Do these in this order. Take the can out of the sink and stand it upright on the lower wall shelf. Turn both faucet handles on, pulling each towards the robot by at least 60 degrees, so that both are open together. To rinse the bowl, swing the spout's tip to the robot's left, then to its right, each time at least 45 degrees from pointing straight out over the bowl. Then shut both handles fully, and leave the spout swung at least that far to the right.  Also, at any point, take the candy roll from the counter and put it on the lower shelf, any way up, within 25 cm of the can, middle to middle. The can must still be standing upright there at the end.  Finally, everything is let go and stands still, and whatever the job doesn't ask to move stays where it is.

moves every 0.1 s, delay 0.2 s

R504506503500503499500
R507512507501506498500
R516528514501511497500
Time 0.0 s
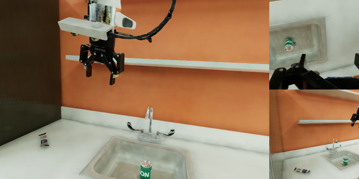C509 R472517370490596525408482535088e413451253

R523541519500514495500
R533557524499517494500
R540568526498519492500
R545574529498520491500
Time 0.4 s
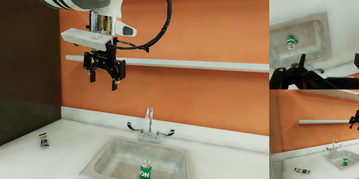C509 R474524374494596528411483542088e414449256

R546577530498520490500
R547578531498519490500
R548578532498517490500
R548578533499515490500
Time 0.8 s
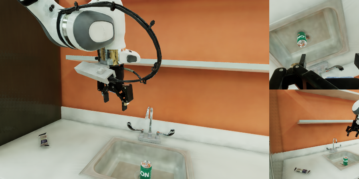C509 R485544383507595529419488558088e419442273

R548578534500514491500
R549578536500510491500
R550579538500507492500
R548581538500504492500
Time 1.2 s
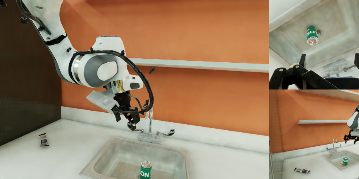C509 R495566392519594528428494569088e430440299

R546583538500504493500
R541585535500504495500
R537586533501504497500
R532577529502503498500
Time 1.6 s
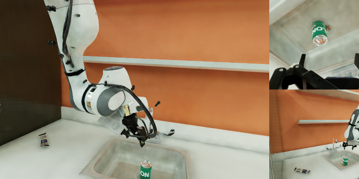C509 R506588400527592527430500572088e442448326

R529568526502503499500
R524550521502502499500
R519534518
R514517514503501500500
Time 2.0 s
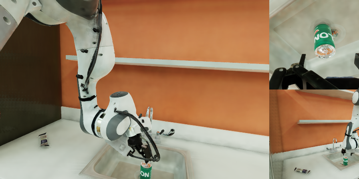C509 R512611405529592525431502572088e453464345

R510506511503501500500
R508500508503501500500
R507497506
R506498505
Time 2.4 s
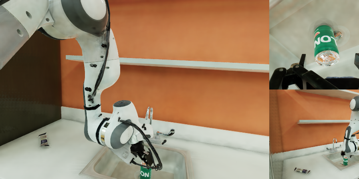C509 R515618408530592526431502572088e457471349

R505498505
R505499504
R503500502
R502501501
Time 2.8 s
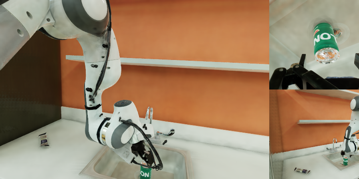C509 R516617409530592527431501573088e457471349

hold
hold
hold
hold
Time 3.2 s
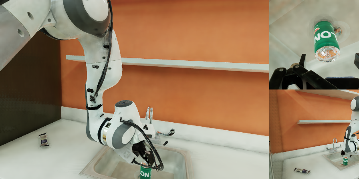C509 R517617409530591528432500573088e458471349

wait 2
R502505502
R504510503
R509524508
R513537512
R514538513
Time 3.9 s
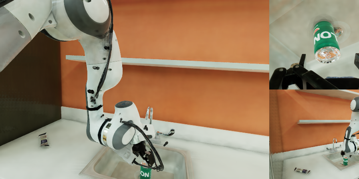C509 R517619410530591527432501573088e459474350

R513535512
R510523509
R507512507
R504503505501501500460
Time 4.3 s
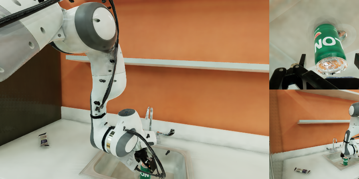C509 R520628412530592527431501573088e462481353

R502499503500501500460
R501498502500501500460
R500499501500501500460
R500499500500501500460
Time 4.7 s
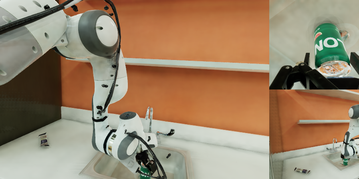C509 R521630414530591527431501573070e463484354

R499499500500501500460
R499499500500500500460
R499499500500500500460
hold
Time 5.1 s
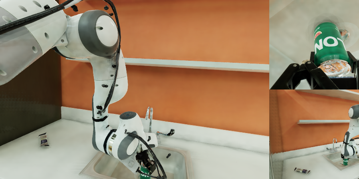C509 R521630414530591528432501573058e463483354

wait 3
R499496500
R499492499
R498480499
R498468498
R497450497
R495437494
R493426491
R491420488498498501490
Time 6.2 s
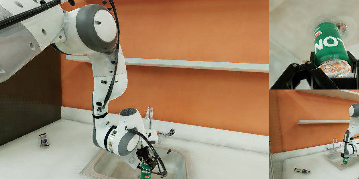C509 R522624415531591529432500573058e462479352

R490424485497498501490
R490431484497498501490
R490448484497498501490
R491462485498498501490
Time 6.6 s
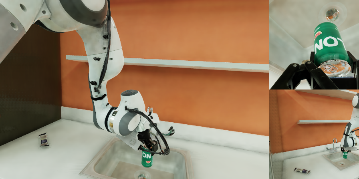C509 R522602416531591529432499573058e456465344

R493478486
R495488488
R496494490
R498495491
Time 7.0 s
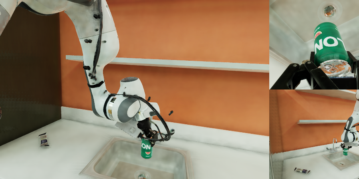C509 R521594415530591529431499573058e452458338

R498494492
R499493493
R499493494
R500494495
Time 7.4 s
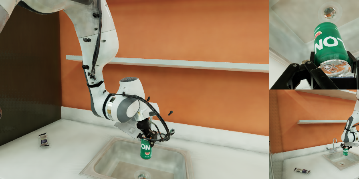C509 R520594414529591529431500572058e452458337

R501496496
R501498497
hold
hold
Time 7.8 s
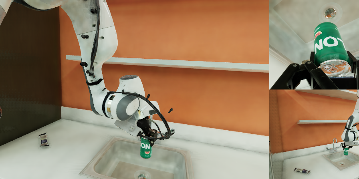C509 R520592412529591528431500572058e451456336

R500502501
R500502502
R501502502
R501502502
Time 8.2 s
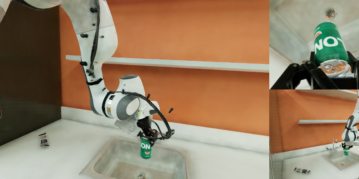C509 R520592412529591528430500572058e451456336

R501501502
R501501502
R501501502
R501502501
R501501501
R501501502
R501501502
R501501502
R501501502
R499495503500499500490
R496488504499498500490
R490469508499496500490
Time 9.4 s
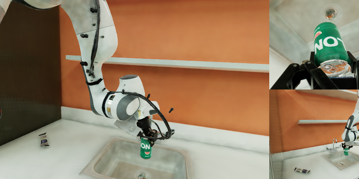C509 R520592412529592528430500572058e451456335

R483451510499494501490
R474429513500493501490
R468414514500491500490
R464406513500490500490
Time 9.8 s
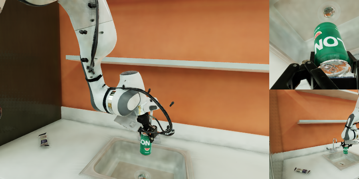C509 R519586415528592528428501570058e448453333

R461405510500489500490
R460408508499489500490
R460410508499489500490
R461412510499489500490
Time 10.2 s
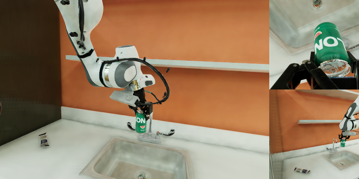C509 R511561421526591531424500564058e439445320

R462413511499489500490
R463414513499489500490
R464414514499488500490
R464415515500488501490
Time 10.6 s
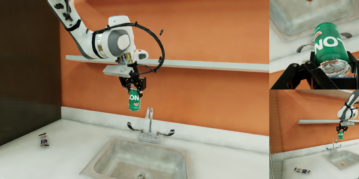C509 R501531424524591533418501557058e429440306

R463415517500488501490
R462415518500488502490
R461416520500488502490
R462418523500488503490
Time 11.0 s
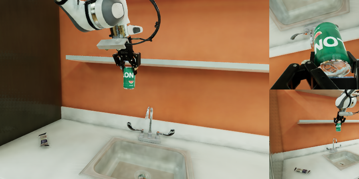C509 R493506428523591534414503551058e425439300

R463420526500488503490
R468430534500488504490
R474439543500488504490
R484456557499489505490
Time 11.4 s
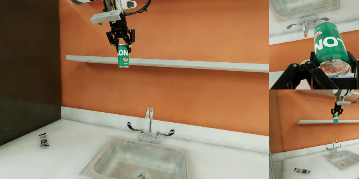C509 R485484431522591535411504546058e424439299

R492468569499490505490
R500482581499491504490
R505491589500491504490
R506497588501492503490
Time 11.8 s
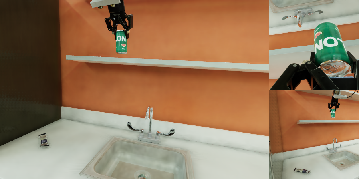C509 R483469441520591536409504541058e428441310

R505500584502492503490
R500504567502492503490
R495506551501493503490
R490509536501493503490
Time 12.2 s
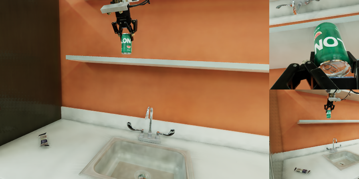C509 R489470463519591536408503540058e436449332

R487509526501493503490
R485508520501493503490
R484507516501493503490
R483503514502493503490
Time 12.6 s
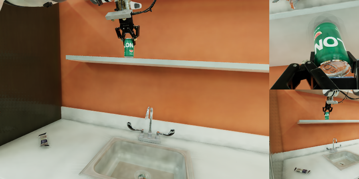C509 R491474470519592536408503540058e439455341

R482501513502493503490
R482501512502493503490
R482501512502493503490
R482501512502493503490
R482501512502493503490
R485501511502495502490
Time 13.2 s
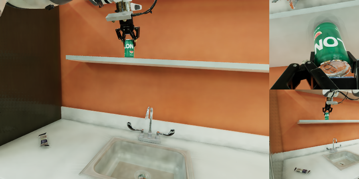C509 R491475471518592536408503539058e440456342

R491501508501497501490
R497501505
R501501502
R502501501
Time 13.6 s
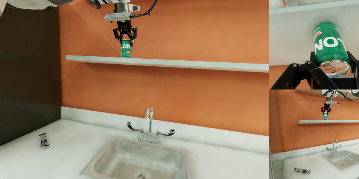C509 R486475473515591538406501535058e439456342

R502501500
R502501499
R501501499
hold
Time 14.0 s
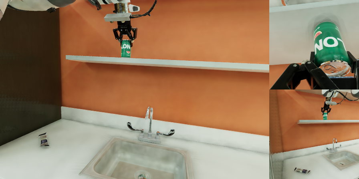C509 R487475474514591538406500534058e439457343

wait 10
R501501499500500500530
R501501499500500500530
R501501499500500500530
R500500499500500500522
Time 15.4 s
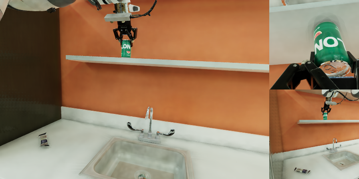C509 R487475474514591538406500535062e439457343

R499499499500500500513
R499499499
R499499499
R499499499
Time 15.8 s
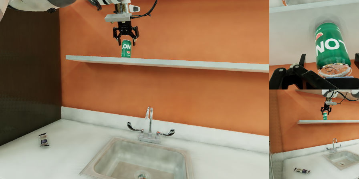C509 R487475474515591538406501535088e439457343

R499499499
R499499499
R499499499
R499499499
R499499499
R496498491
R493498483
R485497461
R478496442499499501500
R469500427498498501500
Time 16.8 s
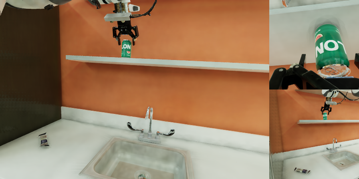C509 R486474471515591538406500535088e437453338

R462503419499497500500
R453515426500494500500
R447527434501491500500
R439542451501488500500
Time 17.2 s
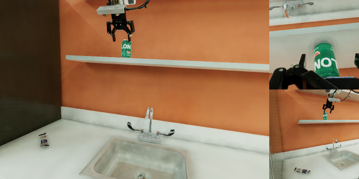C509 R479472456514592537406500534088e432445323

R434551464502486500500
R430557476502485501500
R430558483503484501500
R430557486503484501494
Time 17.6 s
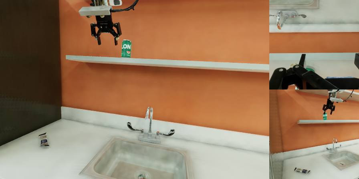C509 R462482443511592538403502523088e424439304

R432555488503484501494
R432552488503484501494
R432551489503485501500
R433549490503485501500
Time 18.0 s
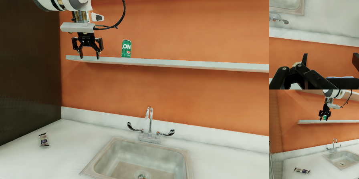C509 R440499440505592539400502507082e420439296

R433549491502485501500
R433548492502485501500
R434548493503486501500
R434549495503486501495
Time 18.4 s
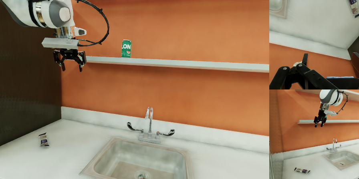C509 R419516436499592540400502492081e419439294

R433550497503486501495
R435553499503486501494
R437554500503486501500
R444558498503487502500
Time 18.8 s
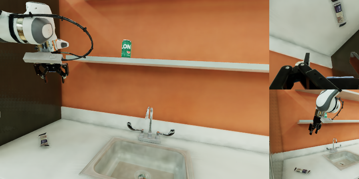C509 R398531433494591541403504477075e417439295

R449562497502488502500
R459567495502488502500
R465571493501488501500
R473576490500488501500
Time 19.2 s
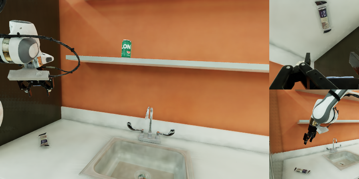C509 R381548429488590542407504464074e416439304

R479580488500488501500
R484582488499488501500
R487583488498489501500
R491578499498491502500
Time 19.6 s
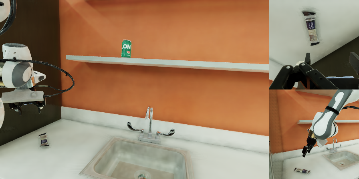C509 R373570423483590539412504453074e414443318

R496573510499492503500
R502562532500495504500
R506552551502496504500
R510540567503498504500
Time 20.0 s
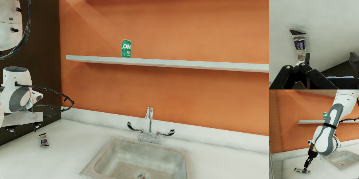C509 R371592418479591535417502444074e414450336

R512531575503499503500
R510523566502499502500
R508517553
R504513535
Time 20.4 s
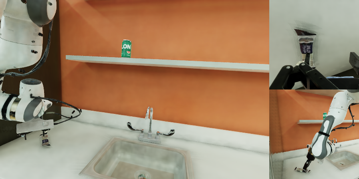C509 R373603432476590536418501443074e418461350

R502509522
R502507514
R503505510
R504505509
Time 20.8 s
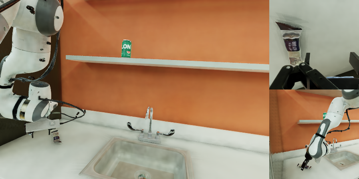C509 R374605440475590536418501443074e420466356

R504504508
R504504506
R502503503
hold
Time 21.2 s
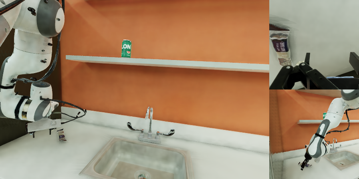C509 R375606442475590536419501442074e421467356

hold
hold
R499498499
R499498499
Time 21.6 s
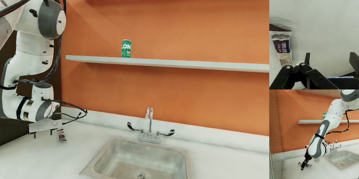C509 R375607443475590536419501442074e421468357

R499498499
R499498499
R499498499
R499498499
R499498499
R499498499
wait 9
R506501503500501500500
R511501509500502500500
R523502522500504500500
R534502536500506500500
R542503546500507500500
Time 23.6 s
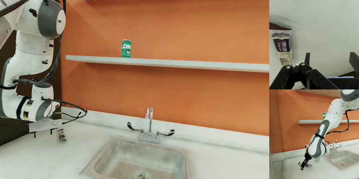C509 R376606444475590536419501442074e422468357

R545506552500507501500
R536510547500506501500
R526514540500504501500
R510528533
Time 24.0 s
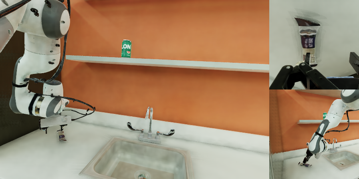C509 R389604455479590538414502449074e425469358

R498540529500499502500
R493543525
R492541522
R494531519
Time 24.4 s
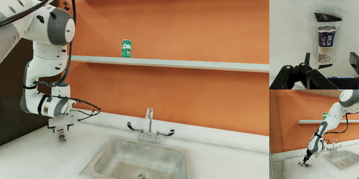C509 R392608461479590538413501451074e427474362

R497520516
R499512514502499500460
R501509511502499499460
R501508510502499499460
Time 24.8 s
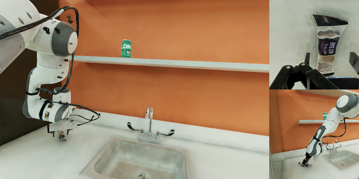C509 R390615463478590537413499450071e427480366

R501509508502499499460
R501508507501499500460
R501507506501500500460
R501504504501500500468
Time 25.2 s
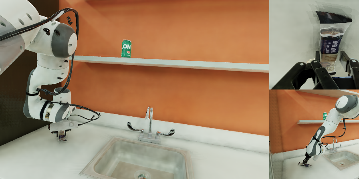C509 R390616465478590537414500450037e426481366

R500505501500500500469
R500505499500500500469
R500505498500500500469
R501505497
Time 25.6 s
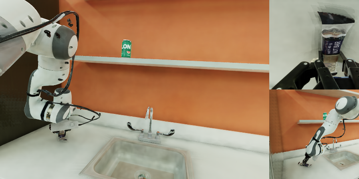C509 R390616466478590538414501449031e426482367

R501505497
R501505497
R501505497
R501498497
R501492497
R501474496
R501455496
R501437496499501500490
R500426492
R501435486497502501490
R503448481496503501490
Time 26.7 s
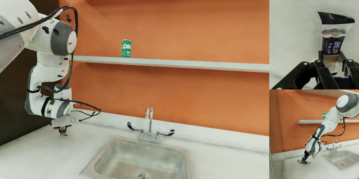C509 R389608470478589540414503449031e426479365

R504469477496503501490
R503483477496503502490
R502491479496503502490
R501494481496503502490
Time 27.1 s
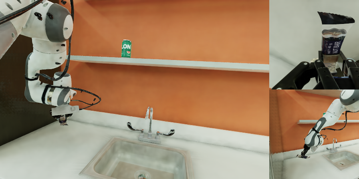C509 R390594471479589541415504448031e426471359

R501492483496503502490
R501491484497503502490
R501491486497503502490
R501492489498502501490
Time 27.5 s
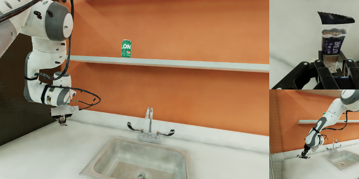C509 R390595469479589540414503449031e426469358

R501495493
R500498497
hold
R499503502
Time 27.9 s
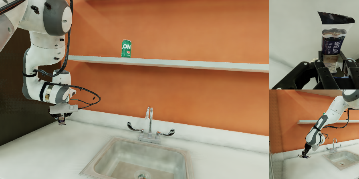C509 R390592466479590538413501450031e427467356

R500503503
R500502503
R500502504
R500502503
R500502503
R500502503
R499502503
R499502504
R499501504
R499501504
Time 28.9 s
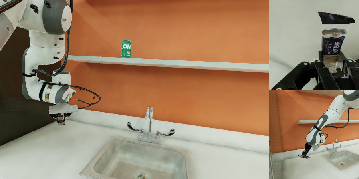C509 R390592465479590538413500450031e427466356

R499500504
R499500503
hold
hold
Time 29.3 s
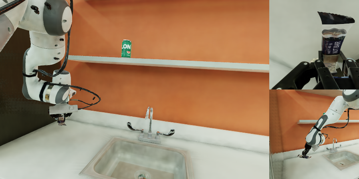C509 R390593466479590538413500451031e427467356

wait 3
R499493495499501500490
R498486491499503500490
R496469483498505499490
R494454474498507499490
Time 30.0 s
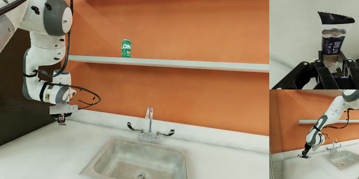C509 R390592466479590538413500451031e426466356

R494437462497509498490
R495425451496511498490
R500418444495513498490
R505416440495515498490
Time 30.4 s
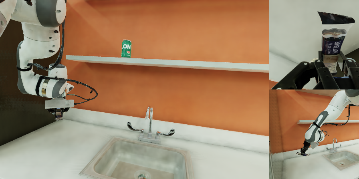C509 R385579463480589540410500456031e423459347

R515418441496516498490
R522421444497517498490
R532425449498518499490
R539427454498519499490
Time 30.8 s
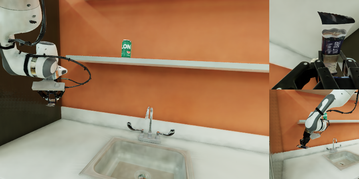C509 R384557454485590541406500465031e419447330

R548430460499519499490
R553431465499518499490
R558433469499518500490
R562434472499517500490
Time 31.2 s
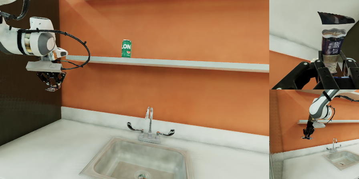C509 R393534446492590543402501481031e418440310

R562434475498516500490
R561433478498516500490
R558433482498515500490
R557435485498514500490
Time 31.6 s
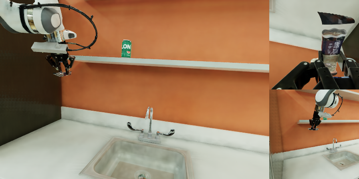C509 R412511441500589545400501497031e418439295

R554441494498512500490
R552448502498511500490
R547459518498509500490
R543469531497507499490
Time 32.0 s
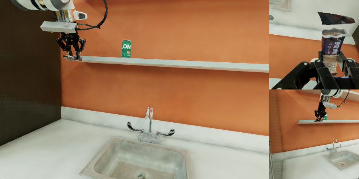C509 R427492439503589546400500508031e418439292

R538482549496505499490
R535491563496504499490
R533497574496503499490
R532499580496502499490
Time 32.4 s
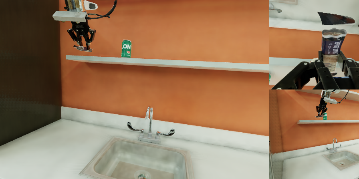C509 R436483449505589546401499512031e421440302

R531499581496502498490
R531498582497502498490
R529499573498502498490
R526501564
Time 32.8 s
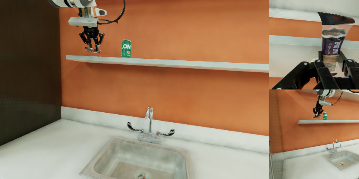C509 R441483469505589545401499512031e425443321

R520505545498502499490
R515508530498502498490
R512510518498502498490
R509512510498502498490
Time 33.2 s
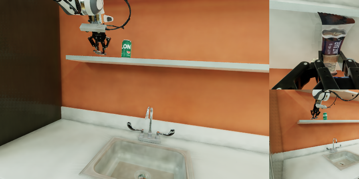C509 R447485486504589545401498513031e430453340

R508510505498502498490
R507508502498502498490
R507504501498502497490
R507503500498502497490
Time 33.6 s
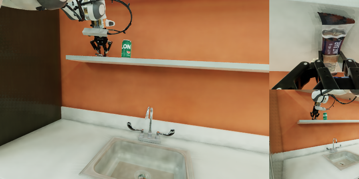C509 R448489490504589545401498513031e431456345

R506503500498502497490
R506503499498502498490
R506503498498502498490
R506503498498502498490
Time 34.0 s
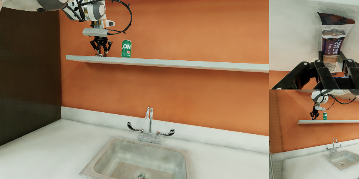C509 R448489491504589545401499513031e431457345

R505503498
R504503498
R502502498
R502502498
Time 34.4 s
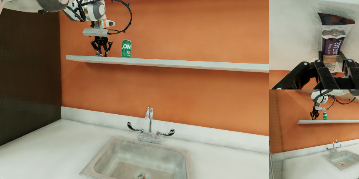C509 R449489491507590544401501514031e431457346

R501502498
R500502499
R500502499
R500502499
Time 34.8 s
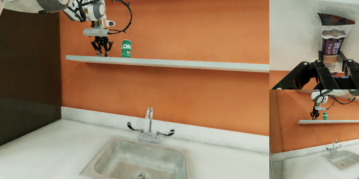C509 R449490491507590543401501514031e431457346

R500502499
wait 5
R500501499500500500540
R500501499500500500540
R500501499500500500540
R499497501501500500534
R497494501502500500525
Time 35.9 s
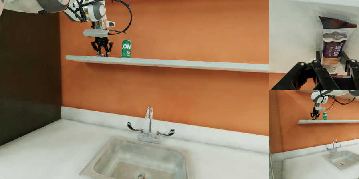C509 R450491490507590542401501515044e431457346

R497493501502500500516
R497493501502500500507
R498494501
R499494500
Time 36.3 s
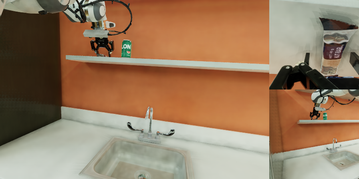C509 R450492490507591542401501515075e431458346

R500496500
hold
hold
hold
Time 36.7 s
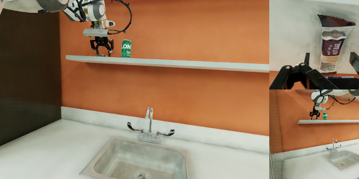C509 R449490491507590543401501515074e430457346

R500502499
R499495493
R498487488502500500500
R496477469
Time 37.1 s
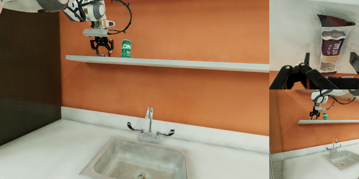C509 R449490491507590543401501515074e430457345

R493471451
R491479429498501501500
R489490414496502502500
R492507410497504503500
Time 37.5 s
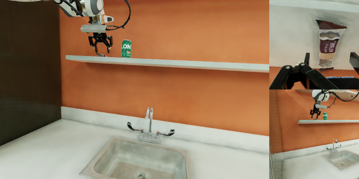C509 R448483482509589545401502515074e428450335

R496521412498506504500
R506538423500509505500
R515549434502512506500
R526562448503515507500
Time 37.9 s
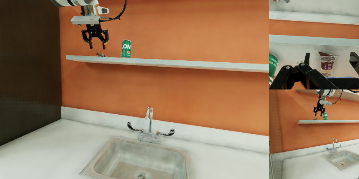C509 R447484459511590542402502520074e425442316

R534569459504517507500
R539573468505519508500
R542573474505520508500
R542572480505521508500
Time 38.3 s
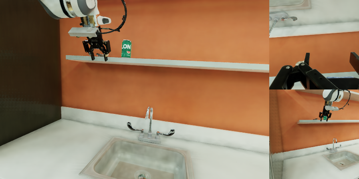C509 R456504446514590542407497536074e423439303

R542570485505521508500
R541569495504521509500
R541571505504522509500
R541573518504522510500
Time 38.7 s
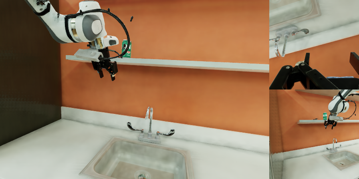C509 R467524439516589543415491552074e424439303

R541575529504523511500
R540577541504524512500
R540578551504524513500
R541578563505525513500
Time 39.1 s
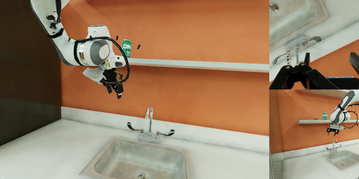C509 R477549440517589542432480571074e430443317

R542579571506525512500
R542580574506524512500
R541581574506523511500
R537577569506520509500
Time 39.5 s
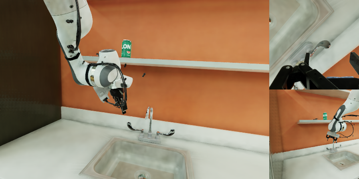C509 R486571453517590541454470584074e438454338

R534573564506518507500
R529565555505513505500
R524559549504509503500
R519544538503505502500
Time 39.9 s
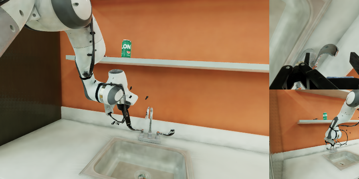C509 R492590465517589542471464589074e444469353

R516533529503503501500
R512519513502500499500
R510509501
R509503490501495496500
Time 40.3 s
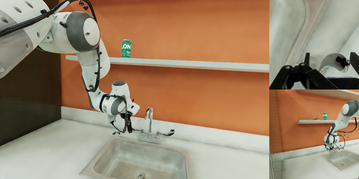C509 R496603472517589542475462589074e447481361

R509500482500491494500
R511498473499484489493
R513495467497479485493
R517492466496473480483
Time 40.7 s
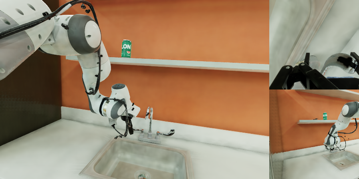C509 R498604470520587545470462587074e448482361

R521492465494469477488
R524491469493466475481
R527492472492465473490
R529492477492466473485
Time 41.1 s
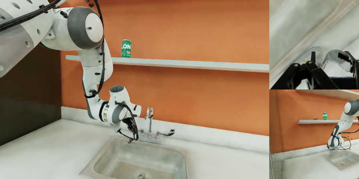C509 R501602463525583549442472576055e451478358

R531493481492467473494
R527494486493470476492
R525495489493473478500
R519497493495482485500
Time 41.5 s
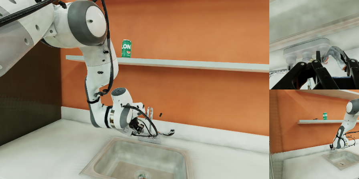C509 R508600457529579554415495553039e454477356

R514499496497489490500
R511500499498494494500
R509501500498496496500
R510501500498497497500
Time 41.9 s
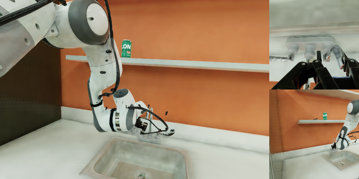C509 R511599454530577556408508538037e456477355

R510501500498498497500
R510501500499499498500
R509501501
R507501502
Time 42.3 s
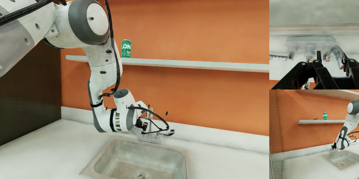C509 R512599454530577556407510536037e456477355

R505501503
R502502504
R501502504
R500503503
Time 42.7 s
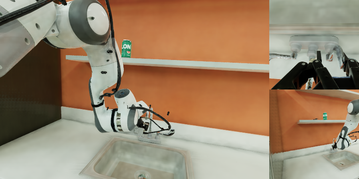C509 R514598453531577556407511535037e457477354

R499503502
R498502501
R498501500
R498500500
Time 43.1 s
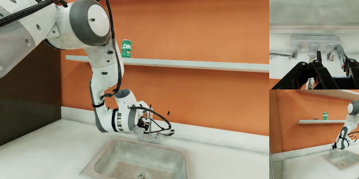C509 R514599454531577556407512535037e457478355

R498500500
hold
hold
hold
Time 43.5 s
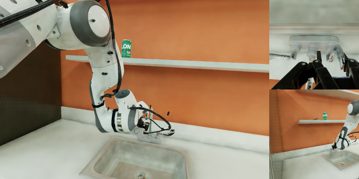C509 R514599454531577556407511535037e457478355

hold
R495496498500499500507
R491493497500498501507
R482479488499496501524
R476466478498495501519
R485456464495493498527
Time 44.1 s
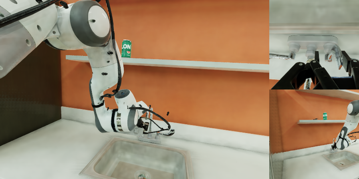C509 R512599455530577557407511534046e457476353

R496451453491492495517
R522461449486490489509
R543472449482488485500
R557486458479484482500
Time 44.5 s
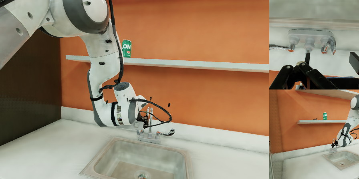C509 R513588448529579554405516527073e457469347

R564496468478480480500
R564503490479475479500
R562508508480471479500
R557515530481468479500
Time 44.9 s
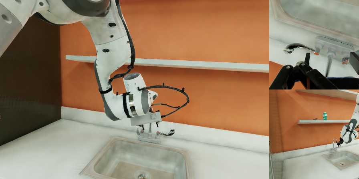C509 R529584437536583543407536509073e460465340

R554522545483466479500
R550527554485467480500
R548531558487468482500
R543537554491473485500
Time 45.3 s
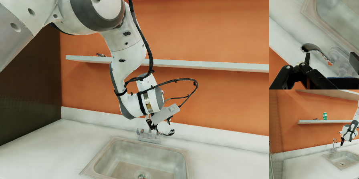C509 R546586441541583538419552472073e469473340

R540540549494477488500
R534544541498483491500
R528545535500487494500
R517535524501492496500
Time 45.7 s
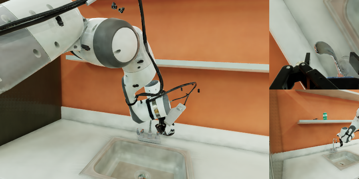C509 R559596455542581540439558446074e478492345

R508525515502495498500
R498512504502498500500
R491503496502500501500
R484497490504503503500
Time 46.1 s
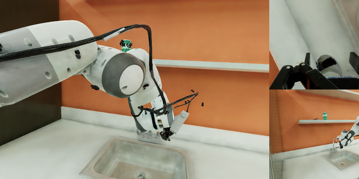C509 R563605458541581542442559444074e482504347

R477497483506507505500
R465495476509514511490
R457493470510520515490
R449490472512526519479
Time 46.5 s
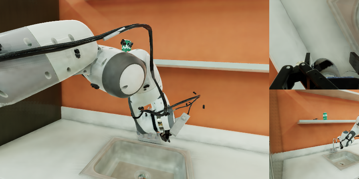C509 R562606455541580544436560451072e482501346

R444490475514529522487
R442489481515531523481
R443490485516532524490
R448490489515530521486
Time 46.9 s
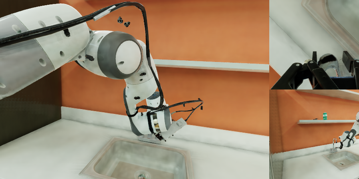C509 R554604451538581546419552475051e479493346

R453491491513527519495
R466491490510521513500
R477490488507517509505
R483475478504514505526
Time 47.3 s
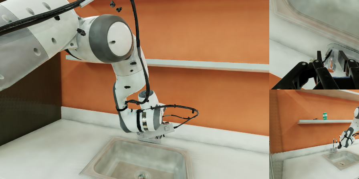C509 R541602450534581547406534509037e472485348

R485460469503512503524
R472446466505512505530
R458438466507514508521
R441443475511515511514
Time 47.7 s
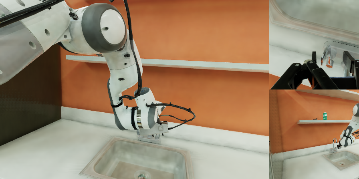C509 R539598447536581547407530520057e468479348

R430451484513516514506
R440465497513515513500
R455476507512513511500
R483487518510511507494
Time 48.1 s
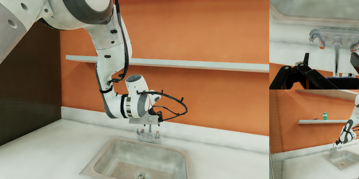C509 R524581444534579551408516536077e459466342

R504494526508509504494
R512498524505507502483
R514500522504506500488
R506503517502506501482
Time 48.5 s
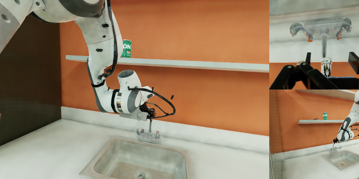C509 R520578449533578554410508544070e455463342

R498504514502505502491
R490503514502507504491
R486501513503508506500
R483501516505513510500
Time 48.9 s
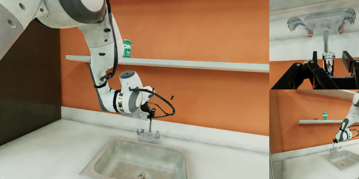C509 R521578454534577554412506548050e455466345

R480500520507516513500
R477500527509520516500
R474501533511522519500
R476501540513524520500
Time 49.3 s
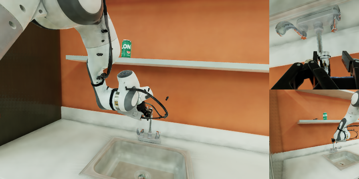C509 R517578457533577554418495557049e453466347

R480502543513524521500
R486503539512522518500
R491503533510520516500
R495503523507514511500
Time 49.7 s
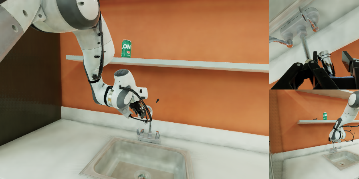C509 R510577467530577556438471573049e450468351

R497503515504509506500
R498502509502505503500
R498502506502504502500
R498501505501503501500
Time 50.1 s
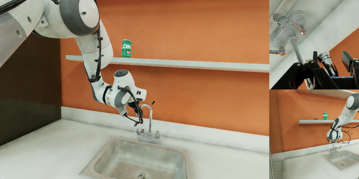C509 R509578472529577557448463577049e449471354

R498501505
R498501504
R498501503
R498501502
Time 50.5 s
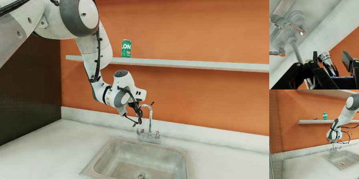C509 R509578473530577557450462578049e448472355

hold
hold
hold
hold
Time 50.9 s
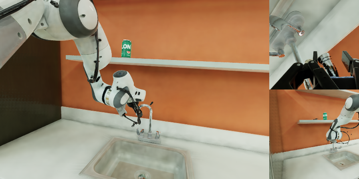C509 R509578473530577557451462578049e447472355

hold
R500499497
R501499495
R502499489499498499500
R503499484498497498500
R505499477497494496500
R507499471496491493500
R511497465494486489500
R514494461492482486500
R518493458490478483500
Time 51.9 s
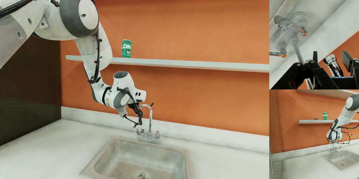C509 R510580471530577556447465577049e448472355

R523493455489476481500
R531493455488475479500
R538494455487473477500
R543495460486472476500
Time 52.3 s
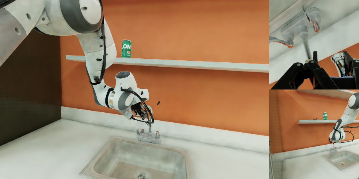C509 R514580464531578555429481567049e452469351

R545496466485471476500
R544496474485470476500
R544496483485469476500
R545497494484469476500
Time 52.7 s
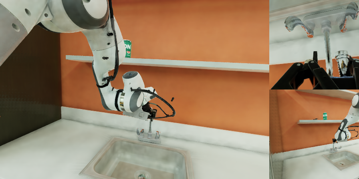C509 R525579455534578553412507547049e458468346

R546499501484469476500
R546500510484470476500
R546501516484470476500
R543501522486472477500
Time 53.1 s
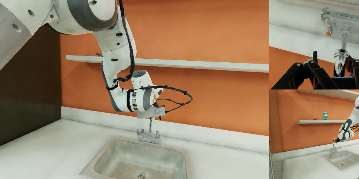C509 R537578453537578551407532518049e464470343

R541501525488474478500
R532501520493479483500
R525501512496485487500
R511504488499493495517
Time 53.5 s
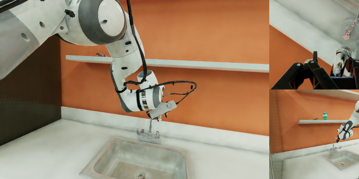C509 R546578459540577550415551489049e469476345

R500506465501499500517
R498513447503503503519
R496516436505505505510
R477521437506506508500
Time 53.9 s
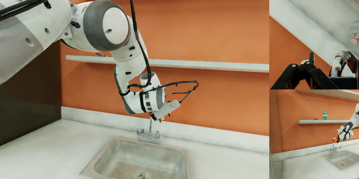C509 R550580457541576551417554485067e471479344

R459524444508506510500
R446525459509505511500
R441525471510506511500
R458519488509506508496
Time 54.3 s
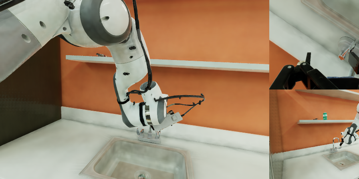C509 R546588444539575554413549494071e472477343

R477514502508507505500
R499509514506507502500
R514508521505506500500
R523505518504505498500
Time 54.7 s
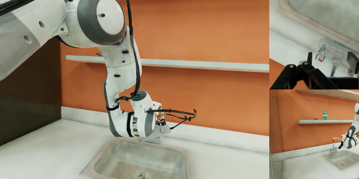C509 R534596442536574557409541504066e469478346

R528504512502505498500
R530503503500504498491
R531501498499504498491
R536499496498503497492
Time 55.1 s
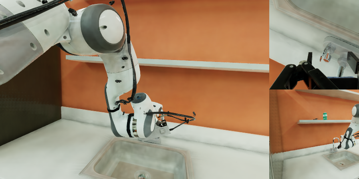C509 R539598447539573557410542509065e468482350

R541498496498502496500
R546498500498501495500
R550498504498500494500
R549498509498499494500
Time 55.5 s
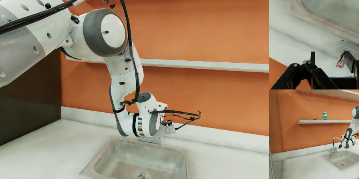C509 R548597447543573553411544511057e470485350

R545499513498498494500
R538500514498497495500
R531500514499496496500
R525501511499496497500
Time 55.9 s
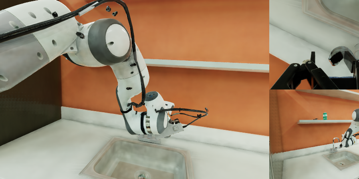C509 R559596449546572551413547512057e473490351

R520501508499496497500
R516500505499496497500
R513500505499495498500
R511500504499495498500
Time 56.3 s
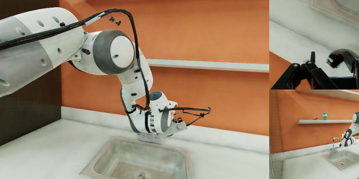C509 R564597453547572551413548511057e475495350

R511499503500496498500
R511499503500496498500
R510498504500496498500
R510497505500496498500
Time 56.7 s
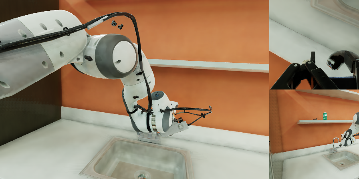C509 R565597454546573551413548510057e477496350

R510497505501496497500
R510497505501497497500
R510497505502497497500
R509497505502497497500
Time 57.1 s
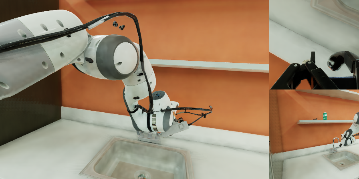C509 R565597454545574550413548508057e477496349

R509497505502497497500
R509496505502497497500
R509496505502497497500
R507495498502498497500
R505495491502499497500
R499493472502499497500
R493491454501500497500
R479492440501502501500
R466489434500504504500
R445488442502506509500
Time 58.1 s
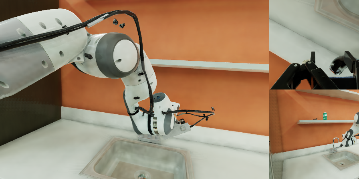C509 R566598447547571551414550510057e477493348

R429487452503507513500
R413490467504508516500
R404492478505509518500
R399494490504509518500
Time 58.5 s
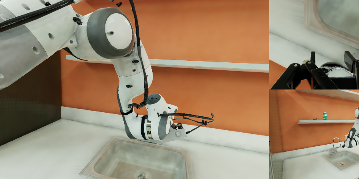C509 R556598437545574551411543516057e473484346

R399496497504508518500
R406497504503507516507
R413498509502505515507
R435500513501505512508
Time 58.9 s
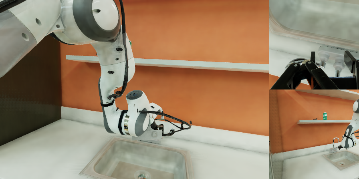C509 R525599439534579551406523526058e463474348

R453502517499505510500
R481504521499505506500
R501505526500505503500
R513505527500504501500
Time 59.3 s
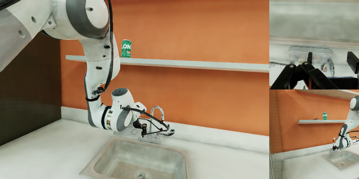C509 R508601446527582550406513530066e457472351

R517508525500504500500
R506507519501504501494
R495504514501504502494
R484500512502507505492
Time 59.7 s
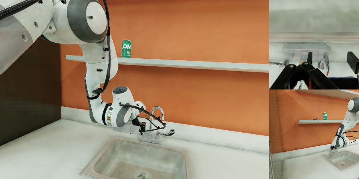C509 R508601453527583549407511534065e454475354

R478497511503510507500
R473493515505515512500
R470491519507520515500
R471490526508522518500
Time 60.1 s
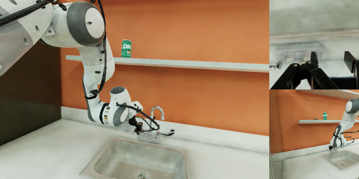C509 R502602459526583549410503544057e451477357

R471489531509523519500
R478491531508522518500
R485493530507520516500
R493496526506516512500
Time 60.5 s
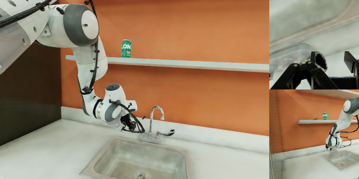C509 R494600466523583550422486561057e447477359

R498498523505513509500
R502500517503510506500
R504501513502507504500
R505502509501505502500
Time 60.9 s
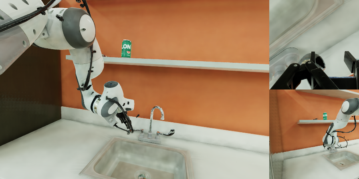C509 R489598474521583552437471572057e443479361

R506502507501503501500
R506501506
R506501505
R506501505500502500500
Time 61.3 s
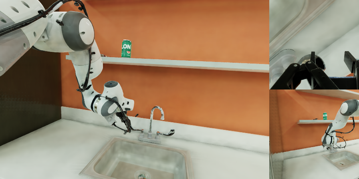C509 R489598477521583552440469574057e442480363

R506501506
R506501506
R506501506
R506501506
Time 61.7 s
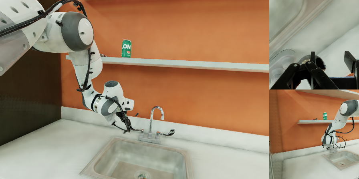C509 R489598477521583551441469575057e442480363

R506501506
R506501506
R506501506
R506501506
R506501506
R505497501
R503493496
R501482481
R499470467499499499500
R500458448498497497507
R501449432496495496507
R506444419495493494514
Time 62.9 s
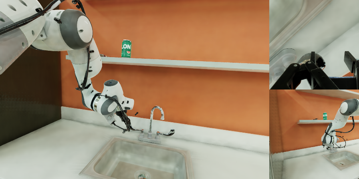C509 R489594474521583551442469575058e441475360

R509443411494491492508
R510445408493490491515
R509448409493489491508
R505456418493489492512
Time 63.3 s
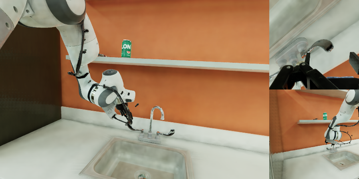C509 R492581460523584549438474574073e439463350

R502463427494489493505
R500472441494489494506
R499480453495490495500
R498488466496492496500
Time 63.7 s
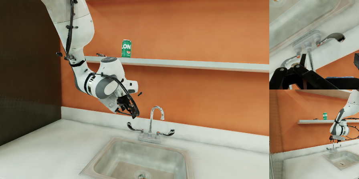C509 R495569442526584548431481570086e437451335

R498494476497493497500
R497497482497495497500
R498499485497495498500
R499498486498496498500
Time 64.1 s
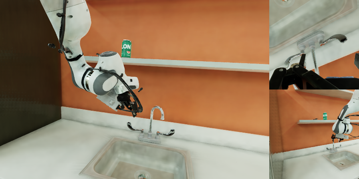C509 R495565436525584547427484567088e436447328

R499498486498497498500
R500497488498497498500
R500497491
R501497494
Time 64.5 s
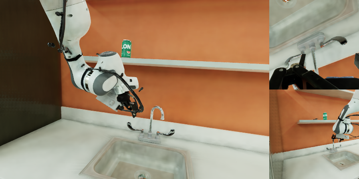C509 R495565433525585546425487565088e436446327

R501499497
hold
R501501501
R501502502
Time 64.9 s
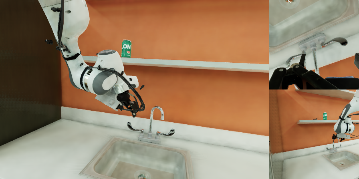C509 R495564432525585546425487565088e435446325

R501501502
R501501502
R501501503
R501501503
R500501503
R500501503
R500501503
R500501503
R500501503
R500501503
R501501503
R501501502
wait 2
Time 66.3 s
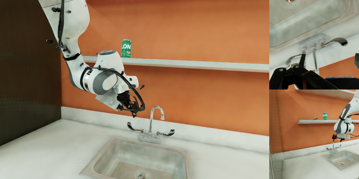C509 R495565432525585546424488564088e435446325

hold
hold
hold
hold
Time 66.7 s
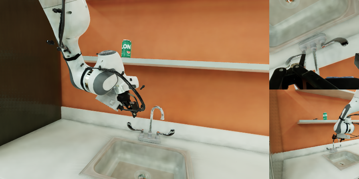C509 R495565432525585546425488565088e436446325

hold
hold
hold
hold
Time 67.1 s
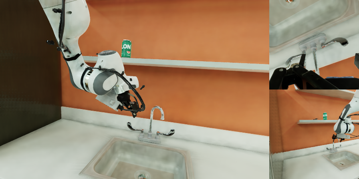C509 R495565432525585546425488565088e436446325

hold
hold
hold
hold
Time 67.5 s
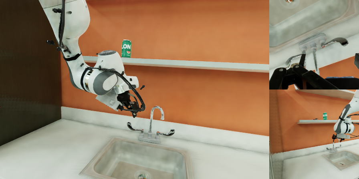C509 R495565432525585546425488565088e436446325

hold
hold
hold
hold
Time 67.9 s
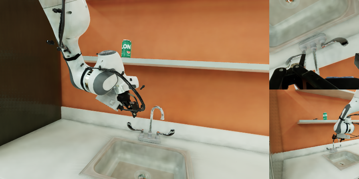C509 R495565432525585546425488565088e436446325

done
